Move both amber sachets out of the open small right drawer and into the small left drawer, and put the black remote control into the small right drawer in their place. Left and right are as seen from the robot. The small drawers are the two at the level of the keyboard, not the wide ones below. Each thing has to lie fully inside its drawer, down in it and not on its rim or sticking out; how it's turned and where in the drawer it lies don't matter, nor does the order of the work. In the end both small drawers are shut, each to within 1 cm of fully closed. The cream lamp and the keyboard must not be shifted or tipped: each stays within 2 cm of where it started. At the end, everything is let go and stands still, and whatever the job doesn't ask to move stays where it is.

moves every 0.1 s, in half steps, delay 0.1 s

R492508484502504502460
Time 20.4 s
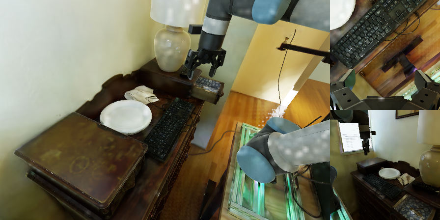C539 R542568386498600501593501537085

R484514470502510506460
R467530436504520512461
R455540417504526516477
R440554387506534520492
R436560379508536522500
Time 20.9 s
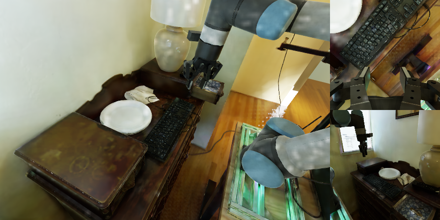C539 R534574372489599506597509522044

R432564369508540524500
R432564369508540524500
R432564369506540524500
R434566369508538522500
R436570371508540526500
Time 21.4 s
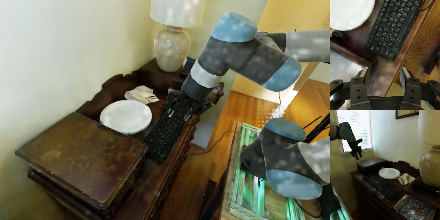C539 R518587343474595518596528493044

R438574373510540528500
R442582379515542540500
R444590381519540546500
R455598393523540562500
R461604401527538568500
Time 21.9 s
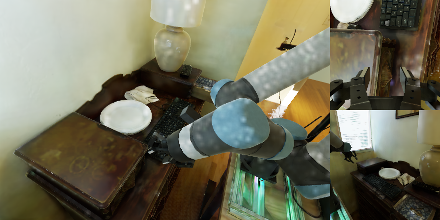C539 R504604316454579540575559471044

R477602424531534572500
R483596440531530570500
R493578462527522558500
R498562470523516548500
R500540482514510530500
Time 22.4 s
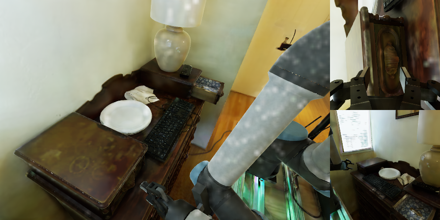C539 R500623303435539565530592475044

R502528488510506522500
R500512496504502508500
R502508498
hold
hold
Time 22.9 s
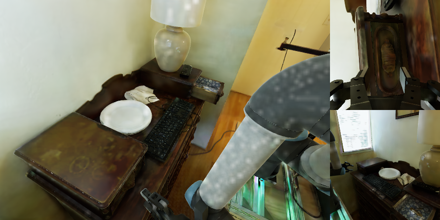C539 R499626302433530568520596479044

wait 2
R490510512
R478518524
R459532545
R449538555
R451536553
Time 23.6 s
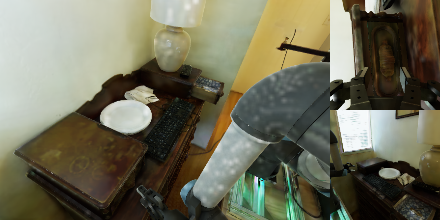C539 R494631308433530568521596479044

R459528545
R472516530
R478512524
R488506512
R494504506
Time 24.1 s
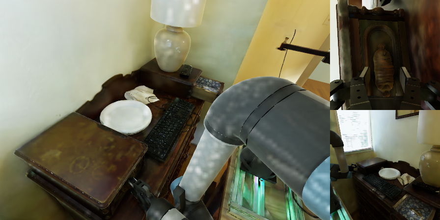C539 R487634315433530568521596479044

hold
hold
R500502502500502500460
R500500500500502500460
R500500500500502500460
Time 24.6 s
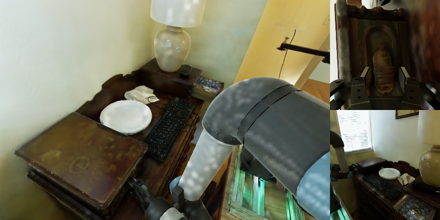C539 R487635315434529569520596479028

R500500500502500500472
R500500500500500500472
R500500500500500500472
hold
hold
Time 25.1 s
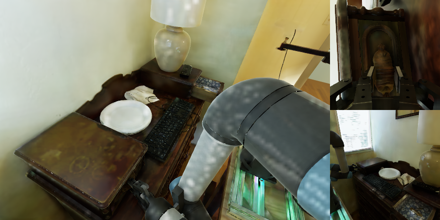C539 R487635315434529569520596479028

hold
R516502492
R534502484
R564500471
R580500463
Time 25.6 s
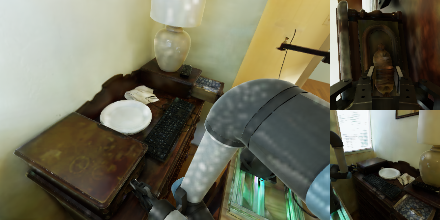C539 R492635313434529569520596479028

R591500457
R593500455
R595500455
R595500455
R589500457
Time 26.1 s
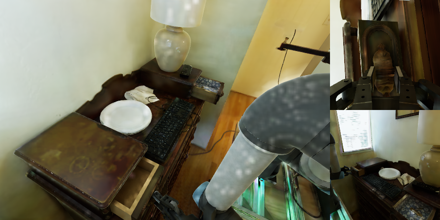C539 R512635303434529569520596479028

R581500461
R558500471
R540500481
R518500492
R510500494
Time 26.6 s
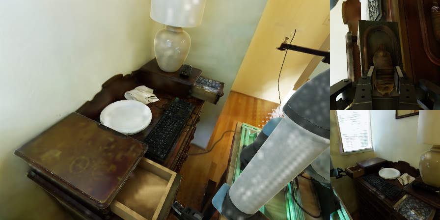C539 R524634297434529569520596479028

hold
hold
R502500498500500500518
R502500498500500500518
R502500498498500500518
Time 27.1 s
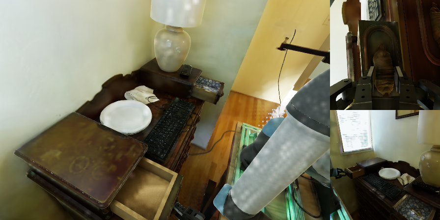C539 R525635297434528569520596480035

R502500498498500500512
R510488490498500498500
R520478482496500498500
R514460486482504494500
R504454496470506490500
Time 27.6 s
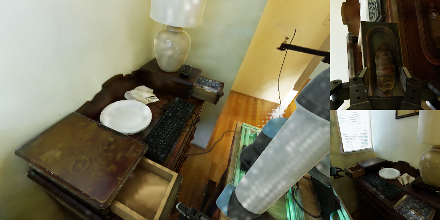C539 R527632295435532568521595476046

R488436516452512481500
R482426528440514475500
R481420556432520475500
R487428576434522475500
R500448612444526481500
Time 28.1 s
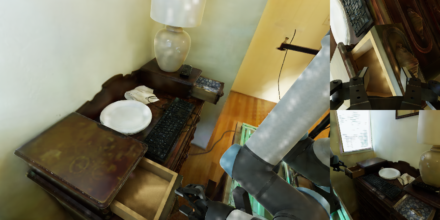C539 R524617303451570552530569435046

R506464634454528483500
R514482652462528487500
R516486654466528488500
R518488656468526490500
R518488656468528488500
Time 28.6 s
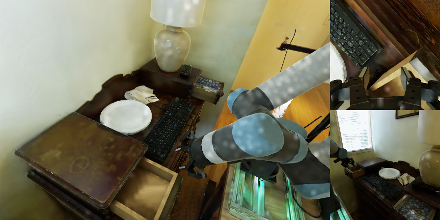C539 R527611334469589535520542411046

R520488656468526488500
R524490654470526488500
R528488654472524492500
R532490652474526492500
R540490651478524494500
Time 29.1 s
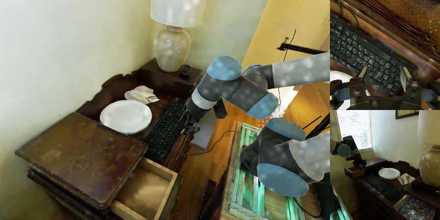C539 R532609368482597517504518402046

R544492651480524496500
R552492649482522498500
R556494645484522498500
R566496643488520500500
R570498641490518502500
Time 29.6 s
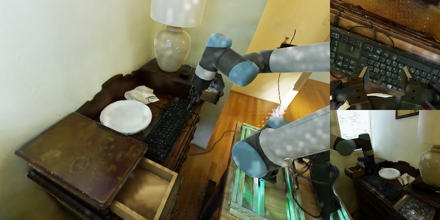C539 R544607401486599506487504401046

R578500637494518504500
R580500635496516504500
R588502633498516504500
R590502631500516506500
R592502631502516506500
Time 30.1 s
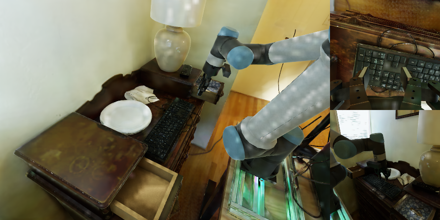C539 R562608431483598505474500403046

R592502629502516506500
R594502631502514506500
R594504629502516506500
R590504623502514506500
R584504617502514506500
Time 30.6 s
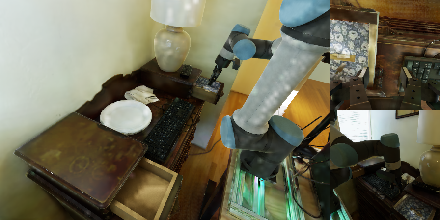C539 R582608459479597509463500407046

R571502597502510504500
R559502579502510504500
R539502551500506502500
R526502536
R512500518
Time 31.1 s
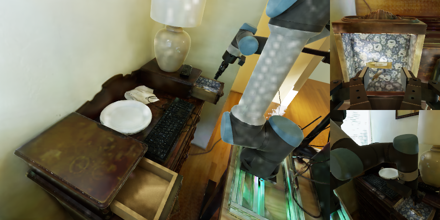C539 R593609475477597511458500409046

R508500508
R504500502
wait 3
R504518500498502494500
R506536498494502488500
R510570496488502478500
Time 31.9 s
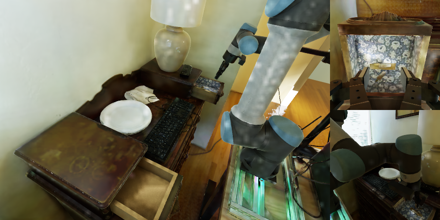C539 R595611476480597510457500410046

R514592494484502470500
R512598496486500470500
R508588496490500476500
R518558490494500486500
R532538482496500492500
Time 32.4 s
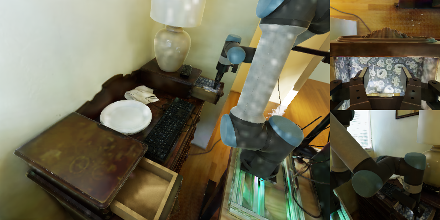C539 R597630475499600501457500410046

R548516475
R552508473
R556502471
R556502471
R546500475
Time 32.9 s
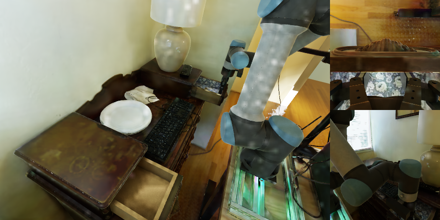C539 R609632470500600500457500410046

R534500482
R502492498
R478484510
R456476519500490500500
R452474521500480500500
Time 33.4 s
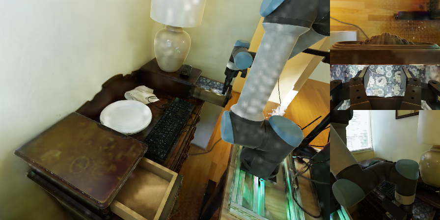C539 R609630469500600500458500409046

R460480519502460500500
R470484514502446500500
R478490510502426500500
R476488510502418500500
R474490510502410500500
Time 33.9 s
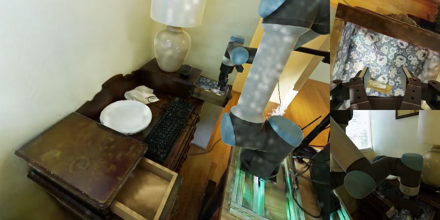C539 R602626473499600501501501400046

R472488510500412500500
R472488512500410500500
R472488512502412502500
R474490510502414502500
R476490510502420502500
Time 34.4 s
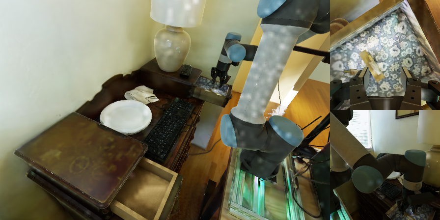C539 R596624475498600501565502424046

R480492508500434500500
R482494506500446500500
R488496504500464500500
R492496502502476500500
R496498502500490500500
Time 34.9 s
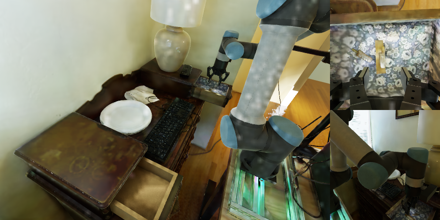C539 R593622477497600501589503454046

hold
hold
hold
hold
R504506512500500500494
R512510526500502500494
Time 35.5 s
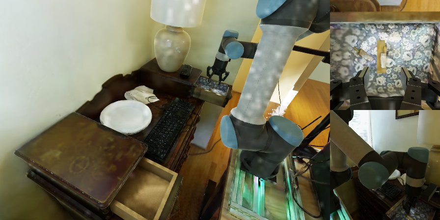C539 R593622477497600501590502456046

R521522542500502500495
R525530550502504500500
R519550540
R510564524
R502564508
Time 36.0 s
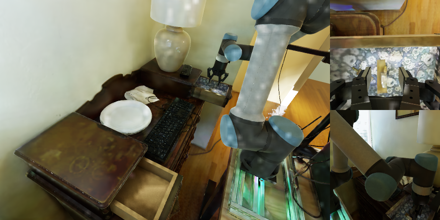C539 R597630485498600502589503454041

R500554502
R500536498
R500528498
R500514498
R500508498
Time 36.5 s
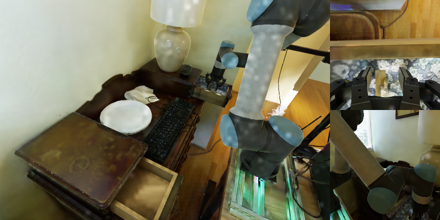C539 R597638486498600502589503454041

hold
hold
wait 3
R500500500498500500460
R500500500500500500460
R500500500500500500462
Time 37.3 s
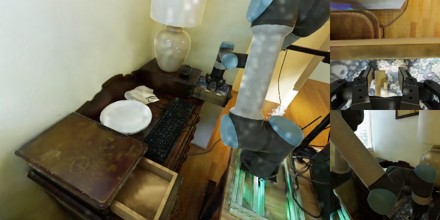C539 R596639486497600501589503454030

R500500500500500500470
R500500500500500500470
R500496496498500500470
hold
R500484500
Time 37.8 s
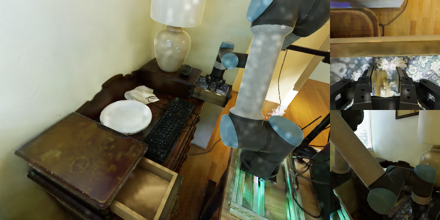C539 R596639485497600500589502454030

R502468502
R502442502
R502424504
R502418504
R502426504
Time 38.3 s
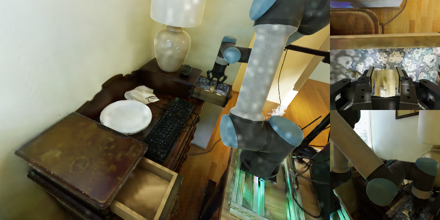C539 R596628484497600499589502454030

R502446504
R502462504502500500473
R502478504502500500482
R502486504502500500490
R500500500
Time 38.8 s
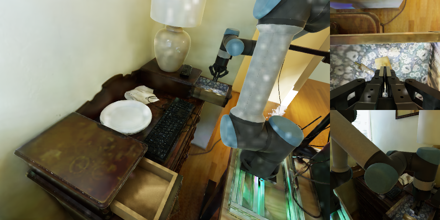C539 R596621484497600500589502454001

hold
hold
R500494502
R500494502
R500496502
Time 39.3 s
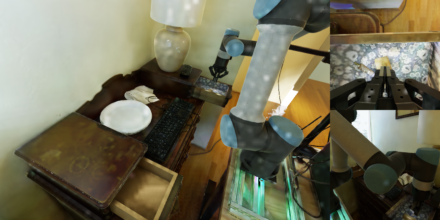C539 R596621484497600500589503454001

hold
hold
R496500490500490500540
R490502476500478500540
R485506462500466500540
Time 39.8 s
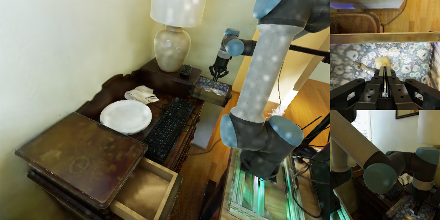C539 R596621483497600500591503458015

R483508456502462498533
R485508462502468498520
R488506472502476500508
R494504486500488500500
R496502492
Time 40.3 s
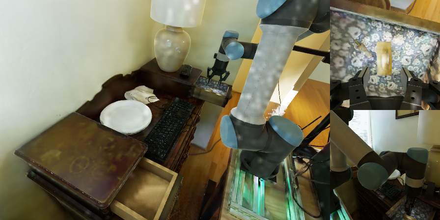C539 R593623476497600501598503479048

hold
hold
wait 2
R502516498502500506492
R502530498502500510492
R502554498504500516493
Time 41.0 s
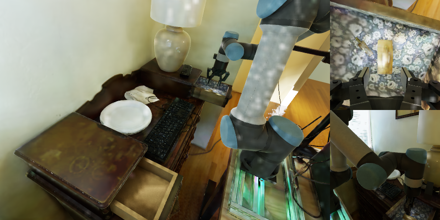C539 R593625475495600502598505480040

R500566500502500516500
R500566500502500512500
R498552500
R498536500
R498526498
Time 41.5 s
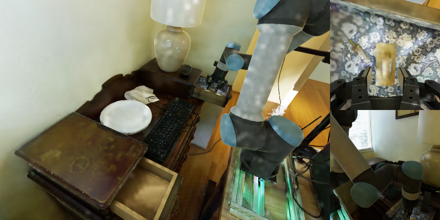C539 R593636476488599503597513480040

R498516498
R498510498
R500506500
R500504498
hold
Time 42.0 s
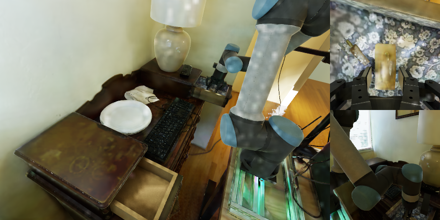C539 R593638475488599503597513480040

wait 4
R500502504
R502502506
R502502506
R500500502
hold
hold
hold
R500498500
R500498500
R500498500
R500498502
hold
hold
hold
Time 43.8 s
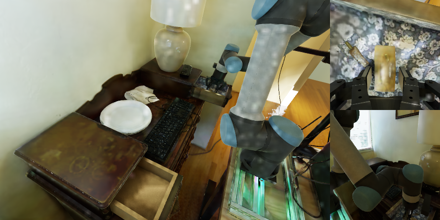C539 R593638476488599503597513480040

R500500498500500500460
R500500498500500500460
R500500500500500500462
R500500500500500500470
R500500500500500500470
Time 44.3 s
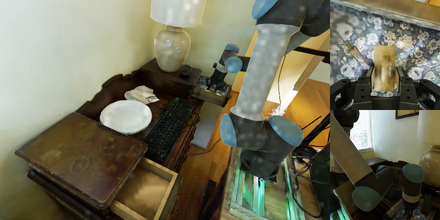C539 R593638476488599503597513480030

R500500498500500500470
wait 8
R502486500
R504472500
R508446500
R510428500
R510424500
R510430500
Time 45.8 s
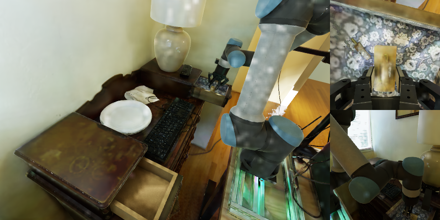C539 R594627475488599503597513480030

R508452502
R506466504
R502484504
R502492504
R502496502
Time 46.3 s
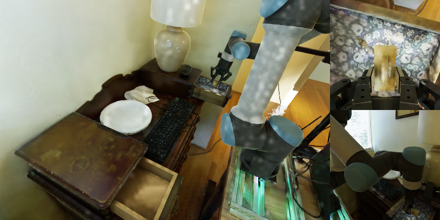C539 R595620475488599503597513480030

R502498504
hold
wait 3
R494490486
R486478472498502500490
R465470440498512498490
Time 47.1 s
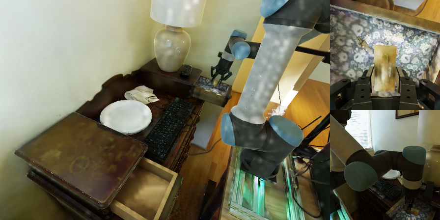C539 R594618473488599503597513480030

R449470419496520498490
R426480389496534498490
R416488377494542498490
R408496367492550496490
R408496369492550496490
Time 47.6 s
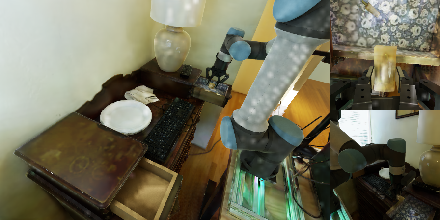C539 R579614451490599502589510455030

R408496369492548496490
R410498367492548496490
R412498365492548496490
R412498363492548496490
R412498363494548496490
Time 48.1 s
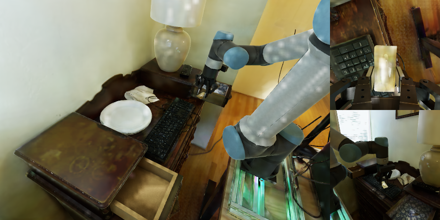C539 R559613421493600499566504425030

R414500365492546496490
R418502363492546496490
R420502363492544496490
R422502359494544496490
R422502357494542496490
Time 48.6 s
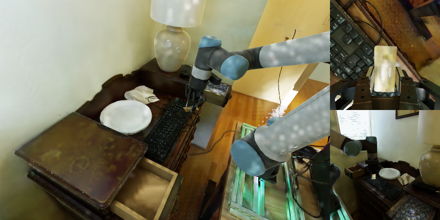C539 R540613391495600496535498406030

R426502357494542496490
R426502357492542496490
R428502357494540496490
R428504357494540498490
R430504357494538498490
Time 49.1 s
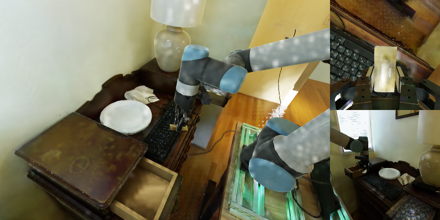C539 R523613359496600492504492400030

R430504357494538498490
R430502357494538496490
R430504357494538496490
R430502359494538498490
R432504361494536498490
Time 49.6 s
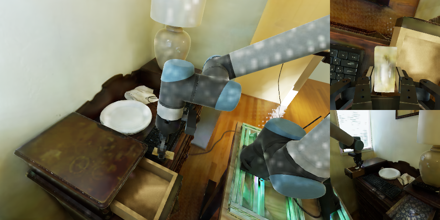C539 R508614328495599489474488404030

R442516381496530498490
R453532401496524498490
R469566434498514498490
R479588456498508500490
R492592478
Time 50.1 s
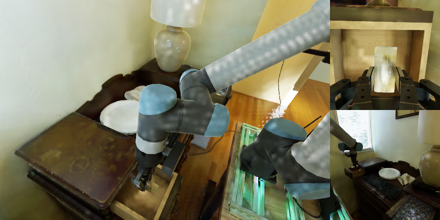C539 R498624308494599487458486410030

R496580484
R500554492
R502538494
R502516496
R504510496
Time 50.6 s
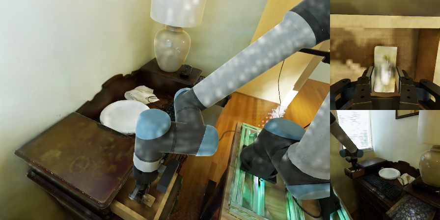C539 R497635306494599487458486411030

R504504498
R504504498
R502504498
R502504498
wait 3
R500500500500500500516
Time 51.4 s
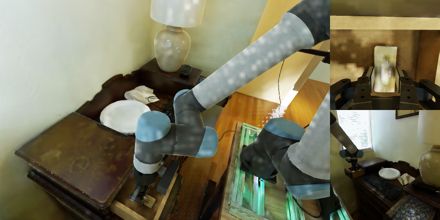C539 R497635306494599487458486411030

R500500500500500500516
R500500500500500500516
R500500500500500500509
R502482502
R504464506
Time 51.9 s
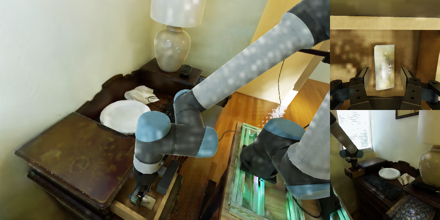C539 R497635306494599487458486411046

R506428516
R508406524500502500500
R519404550502504500500
R531422572502508500500
R547454607502510500500
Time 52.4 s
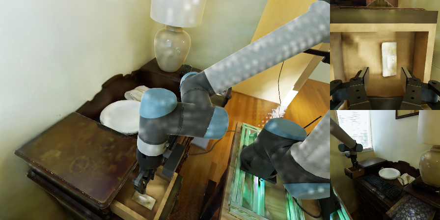C539 R501619313495599488455487411046

R558474625502514500500
R566490641502514500500
R568492641502514500500
R568494643502514498500
R568494641504514498500
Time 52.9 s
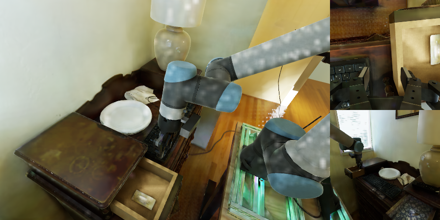C539 R515616343494599490446488416046

R568494641504516498500
R570494639504514500500
R570494639502514500500
R570496641502514498500
R570496641502516498500
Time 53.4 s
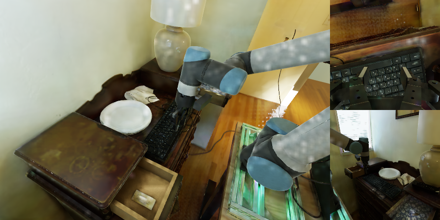C539 R530615374494600492437491423046

R570498641504516498500
R570496641504514500500
R570498641504514498500
R570496643502514498500
R570498643502514498500
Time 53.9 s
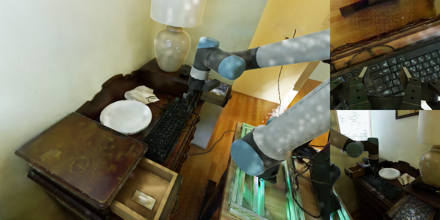C539 R546615405495600495428493431046

R570498643502514498500
R570500643504514498500
R570498643504516498500
R570498643504516498500
R570500643504516498500
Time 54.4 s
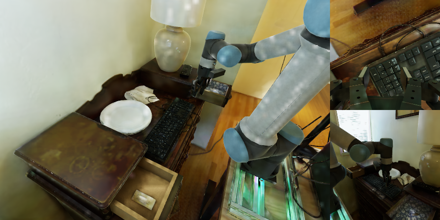C539 R561615437496600497420495440046

R572500645504514498500
R572500645504514498500
R572500643502514498500
R568502635502514498500
R564504627502512500500
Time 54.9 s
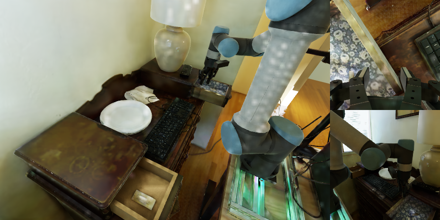C539 R577616468498600499414498449046

R549520599502508500500
R537536576502506500500
R521538542
R514528526
R506512510
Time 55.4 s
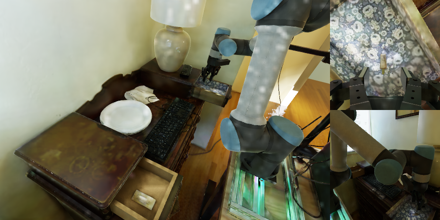C539 R584622483498600501412498453046

R504504506
hold
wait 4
R500514502
R500530500
R500554500
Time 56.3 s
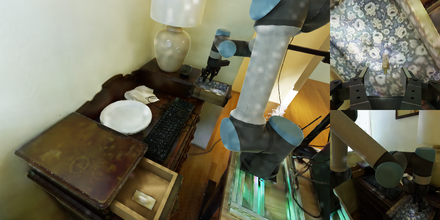C539 R585625484498600501412498453046

R500566498
R498564498
R498552498
R498534498
R500526496
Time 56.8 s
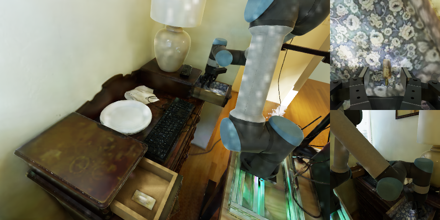C539 R584636485498600501412499453046

R500514496
R500508496
R498502496
R498502496
R498502496
hold
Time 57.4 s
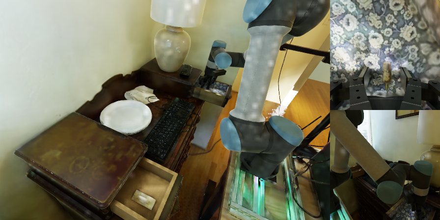C539 R584638484498600501412498453046

hold
hold
R500502500
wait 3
R500500500500500500460
R500500500500500500460
R500500500500500500460
R500500500500500500469
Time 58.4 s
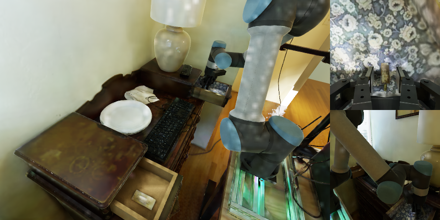C539 R584638484498600501412498453032

R500500500500500500468
R500500500500500500468
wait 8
R500486500
R500472500
R502444500
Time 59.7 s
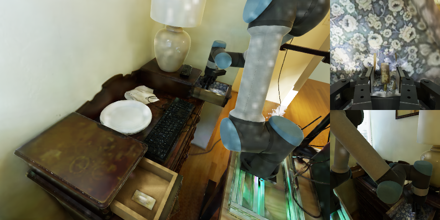C539 R584637484498600501412498453032

R502426500
R502420502
R502428504
R502448504
R502462504
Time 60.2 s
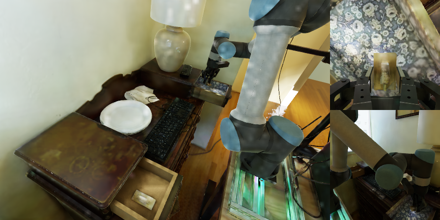C539 R584623483498600500412498453032

R502480504
R502486506
R502492504
R502494504
R502494504
R502494504
R500496502
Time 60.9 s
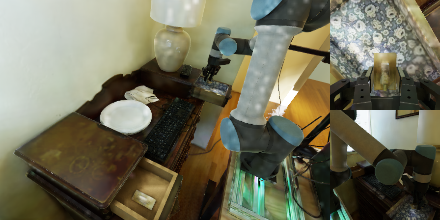C539 R585621484498600501412498453032

hold
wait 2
R494488488
R488476474
R469468438500496498490
R457468413500492498490
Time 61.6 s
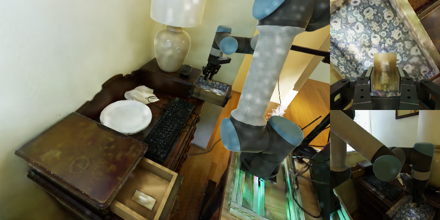C539 R583617480498600501412499452032

R438480379502488498490
R434490365502486498490
R428498353502484496490
R428498355502482496490
R428498355502482496490
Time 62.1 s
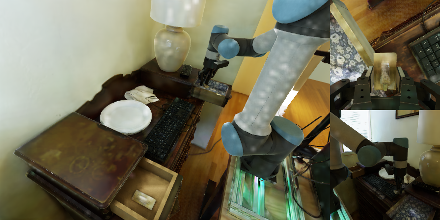C539 R568613451500600503418502443032

R428500355502482498490
R428500355502484496490
R430500355502484496490
R430500353502484496490
R430502353502484498490
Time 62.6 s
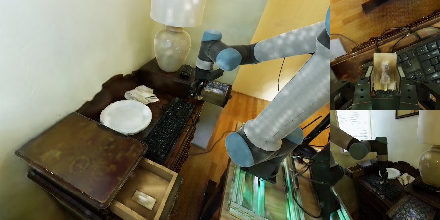C539 R552613419502600505426505432032

R430504353502484498490
R432504353502484496490
R434504351502484496490
R434504353502484496490
R434506351502484496490
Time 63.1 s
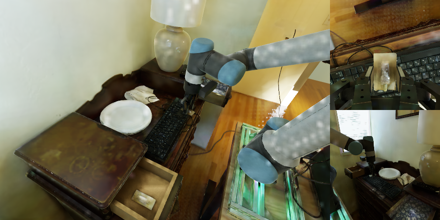C539 R537613386503600508435508424032

R434506353502486496490
R434506353502486496490
R434506355502486496490
R434506353500486496490
R434506355500486496490
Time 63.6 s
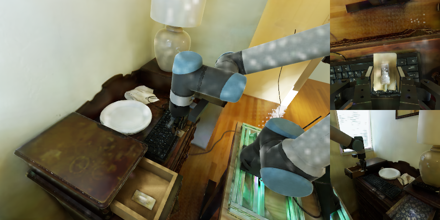C539 R521613354505599510445511417032

R432506355502486496490
R434508355502486496490
R436508361502488496490
R442508367502488496490
R453522395502490496490
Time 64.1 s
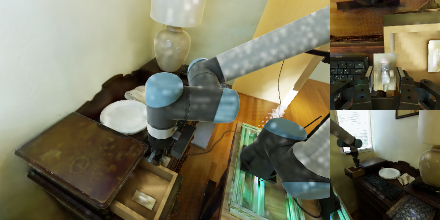C539 R507614323506599512454513412032

R465538416502492498490
R483572458
R494594480
R504596502
R504584506
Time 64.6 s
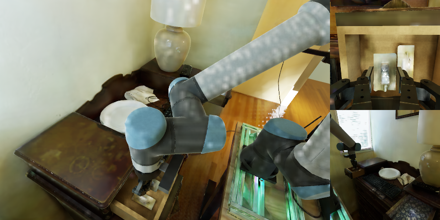C539 R502628312505599513457514411032

R506556506
R506542506
R506520502
R504514502
R504506500
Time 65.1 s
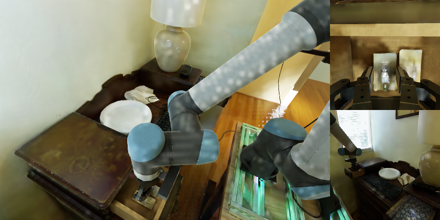C539 R502636313505599513457514411032

R504506500
R504506500
R502504500
hold
hold
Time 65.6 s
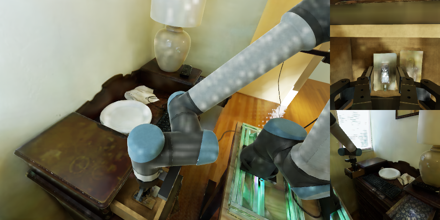C539 R503636313506599513457514411032

hold
hold
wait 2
R500500500500498500514
R500500500500498500514
R500500500500500500514
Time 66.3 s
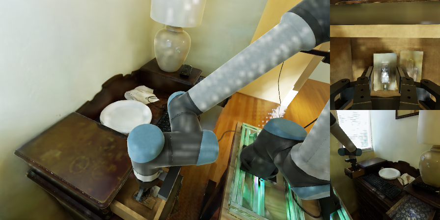C539 R503636313506599513458514411038

R500500500500500500509
R500482498
R498464496
R498432490
R500414486
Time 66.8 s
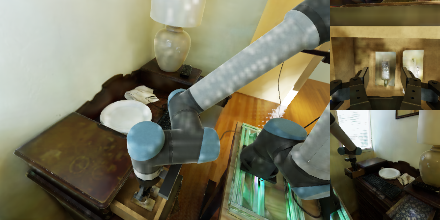C539 R503632313507599513458515411046

R522424474498500506460
R544446465496500512460
R583474447494500518460
R605484437494500522471
R617494432494498524486
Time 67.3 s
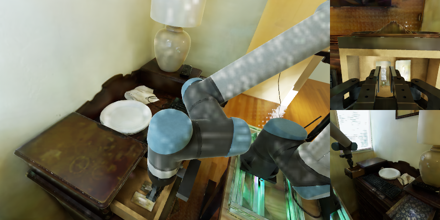C539 R515621304498599510457509410004

R609496437494498524500
R583516451496498520500
R564536463498500516500
R532564482500500510500
R514576492502500508499
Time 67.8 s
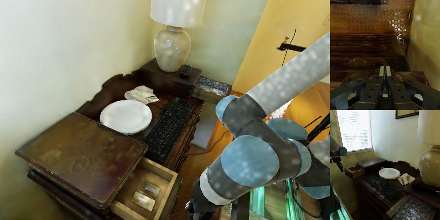C539 R534626294484598508457500410001

R486564506
R474542512502500506499
R454516523502500506499
R446506525504500508499
R424498537506500512499
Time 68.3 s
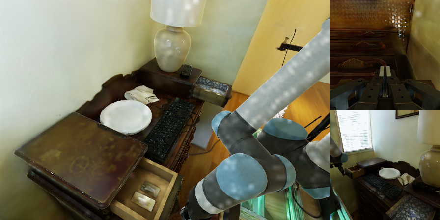C539 R527636297479597510457500410001

R411498543506500516499
R397498549508500518499
R397498547508502518499
R399496547508502518499
R401496545508500520499
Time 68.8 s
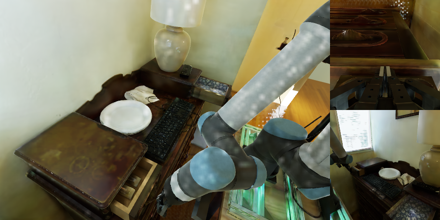C539 R507636306468593516457501410001

R418494537506500514499
R434496529504500508499
R456494521
R466496516
R482496508
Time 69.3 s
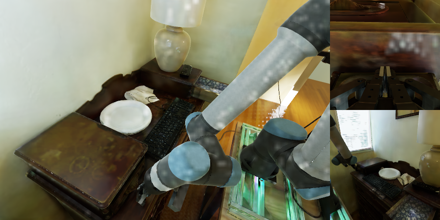C539 R494636313463591519457501410001

R488498504
R494498500
R494498500
R496496500
R496496502
R498496500
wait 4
R514492496
R532488490
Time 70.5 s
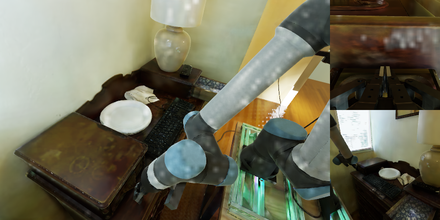C539 R493635313462591519457501410001

R546468505496500494499
R550454523494500488499
R555426559492502482499
R559414577490502480499
R561414607490510480540
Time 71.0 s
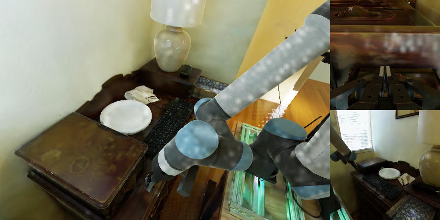C539 R504623320470594515456500410001

R562428619492516484540
R562452633498526490540
R562464639500532494540
R560476643500536496540
R560476645500536498536
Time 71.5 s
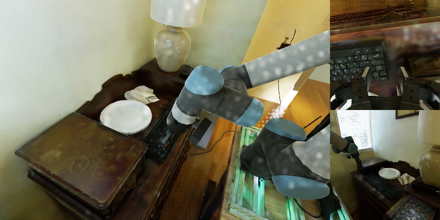C539 R516610350480597517439501420052

R560478643500536498524
R560476643500536498512
R556478643500536498500
R554478645500536498500
R550478647502536498500
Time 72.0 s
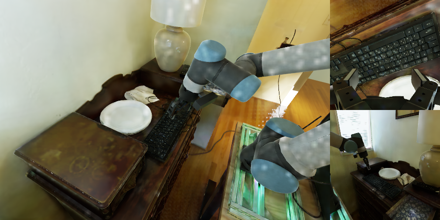C539 R529604383487597522420502440076

R548478649502538500500
R542480649502538500500
R538484651502538500500
R532486654504536500500
R530488654504536502500
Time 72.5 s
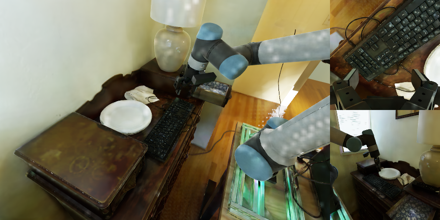C539 R538599417494596527406503466076

R526488656504538504500
R522490656504538504500
R520492656506538504500
R520492656506538502500
R524498648504534502500
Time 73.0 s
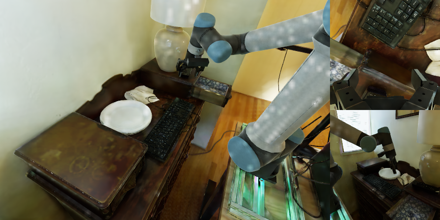C539 R543596452500594533400501495076

R528504640502528502500
R532512612502516502500
R531516594502510500500
R523518556
R517516538
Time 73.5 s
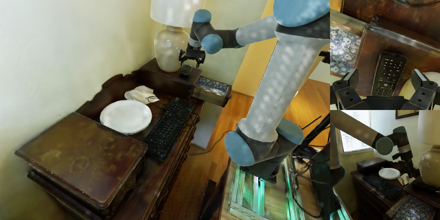C539 R549597476504594535400501509076

R508510514
R504506508
R500504500
R500504500
R500506500
R500506500
R500504500
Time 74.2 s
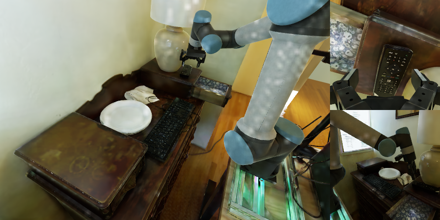C539 R550598478504594535400501509076

hold
hold
R494512500504508502500
R486522502510516504500
R478540506518526506500
R476548508522528508500
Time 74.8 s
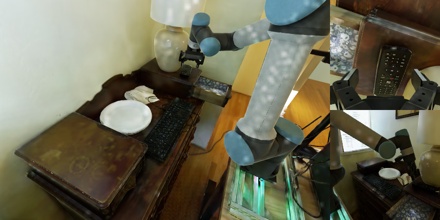C539 R548601479505592539401498517076

R484560516516522506500
R494564522508510502500
R502552520
R502538514
R502518504
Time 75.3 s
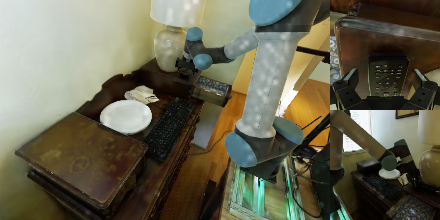C539 R546612483507589546403494525076

R502510502
hold
hold
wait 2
R500500498500500500460
R500500498500500500460
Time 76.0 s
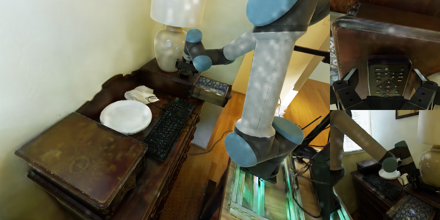C539 R547613484507589545403494525074

R500500498500500500460
R500500500500500500460
R500500500500500500460
R500500500500502500460
R500500500500502500460
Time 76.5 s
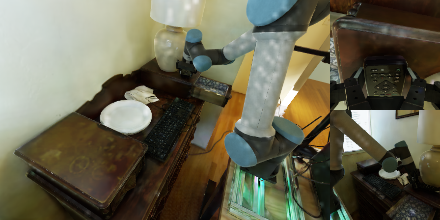C539 R547613483507589545403494526056

hold
R506492496
R512482494
R524470490
R530466488
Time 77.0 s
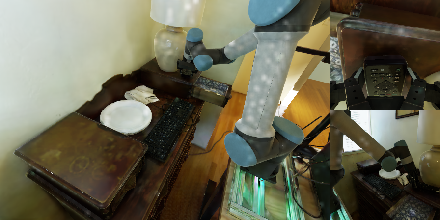C539 R548611482507589545404495526056

R526472488
R518480492
R508490496
R504494498
hold
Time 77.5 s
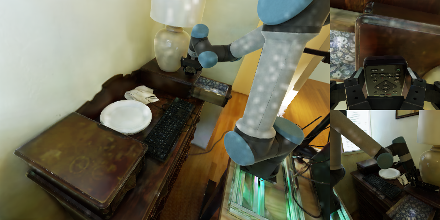C539 R552607481507589545404495526056

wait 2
R514498498500490500490
R526498496500480500490
R554500493502458500490
R570498491502444500490
R596498485502426500490
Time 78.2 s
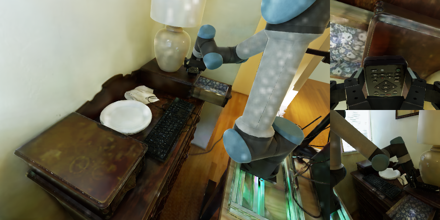C539 R560607479497589546400494505056

R606496483502418500490
R614498480504412500490
R614498482504412498490
R612498480504414498490
R612498480502414498490
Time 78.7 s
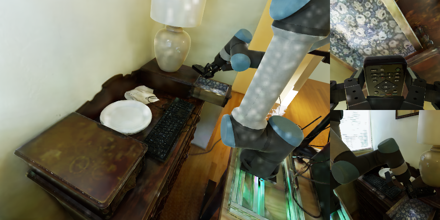C539 R584607475470588536419496442056

R598498483502424500490
R588498487502432500490
R566516491502452500490
R552534495502462500490
R528570498502480500490
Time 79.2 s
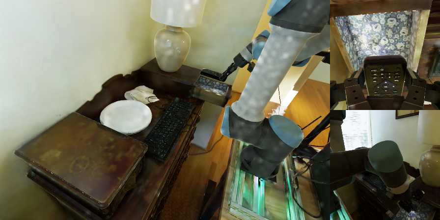C539 R602609471456588519455496411056

R514592502502490500490
R504602502
R502596502
R500580500
R500566500
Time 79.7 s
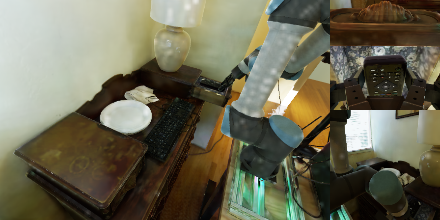C539 R604629472456588518459498409056

R500544500
R500532500
R500518498
R498510498
hold
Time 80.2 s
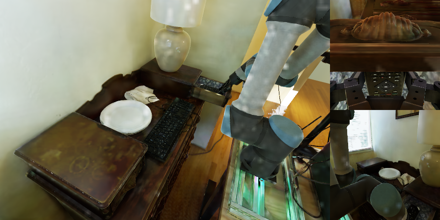C539 R604635472456588518459497409056

hold
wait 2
R500502500498500500514
R500500500498500500507
R500500500500500500507
hold
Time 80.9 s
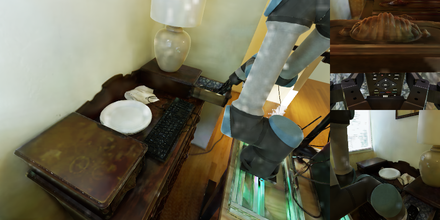C539 R604635471456588517459497409064

R508482498
R514466496
R528432492
R536414488
R560412477496500488460
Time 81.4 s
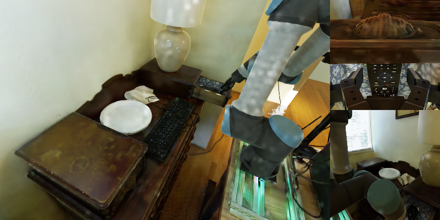C539 R607626470455588517459497409063

R574430469494500478460
R595460459488502464460
R603480453487502460460
R589514459488502464469
R570536467492500474481
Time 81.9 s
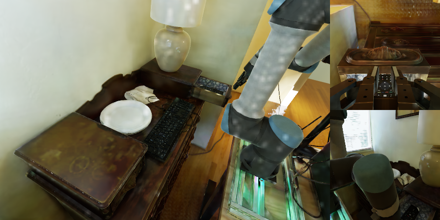C539 R627618461477597510457499410006

R536572484496500488495
R518592492
R498588500502500502500
R490572504
R474538510502500504499
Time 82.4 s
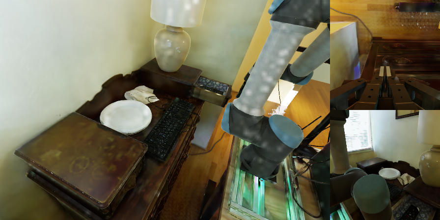C539 R630635459482598509457500410001

R460520517502500504499
R440502527502500508499
R426500535504500510499
R411498543504500512499
R405496545506500512499
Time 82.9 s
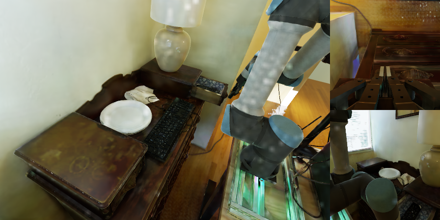C539 R617637465476596511457500410001

R403496547506500512499
R401496547506500512499
R401496547506500512499
R401496549506500512499
R405496547506500512499
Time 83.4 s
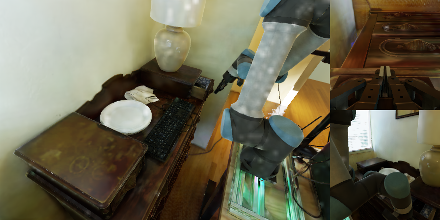C539 R595636476468593515457500410001

R405496547506500512499
R423496539504500510499
R436496531504500506499
R460496521
R468498516
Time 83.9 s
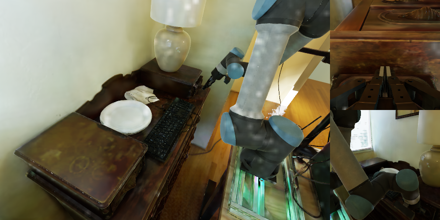C539 R579636483462591518457500410001

R486498510
R492498506
hold
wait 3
R518492494
R534486486
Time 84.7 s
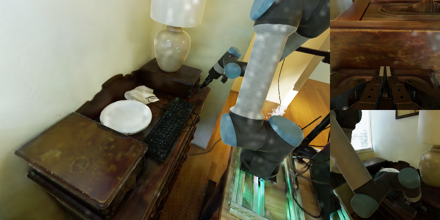C539 R578636484462591518457500410001

R558456473500500500540
R568430467500500500540
R568414467500500500540
R558420471500500500540
R538442479500500500540
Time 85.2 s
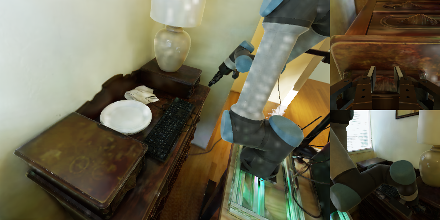C539 R591622478462591518457500410040

R526460486500500500540
R512482494500500500533
R506492498500500500521
R502498500500500500509
hold
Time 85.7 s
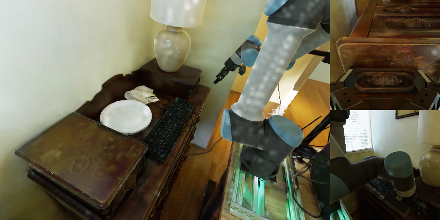C539 R594617476462591518457500410085

hold
hold
hold
hold
hold
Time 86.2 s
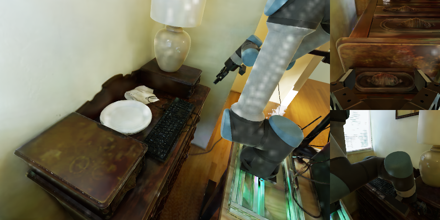C539 R594617476462591518457500410085

hold
hold
hold
hold
hold
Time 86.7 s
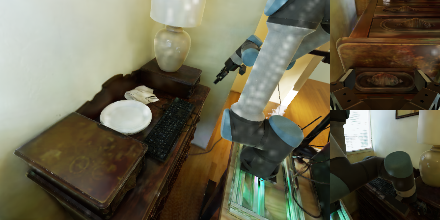C539 R594617476462591518457500410085

hold
hold
hold
hold
hold
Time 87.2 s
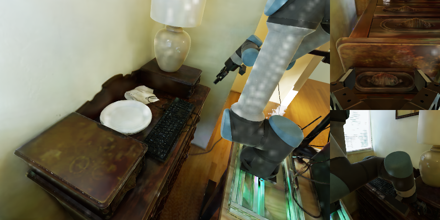C539 R594617476462591518457500410085

done
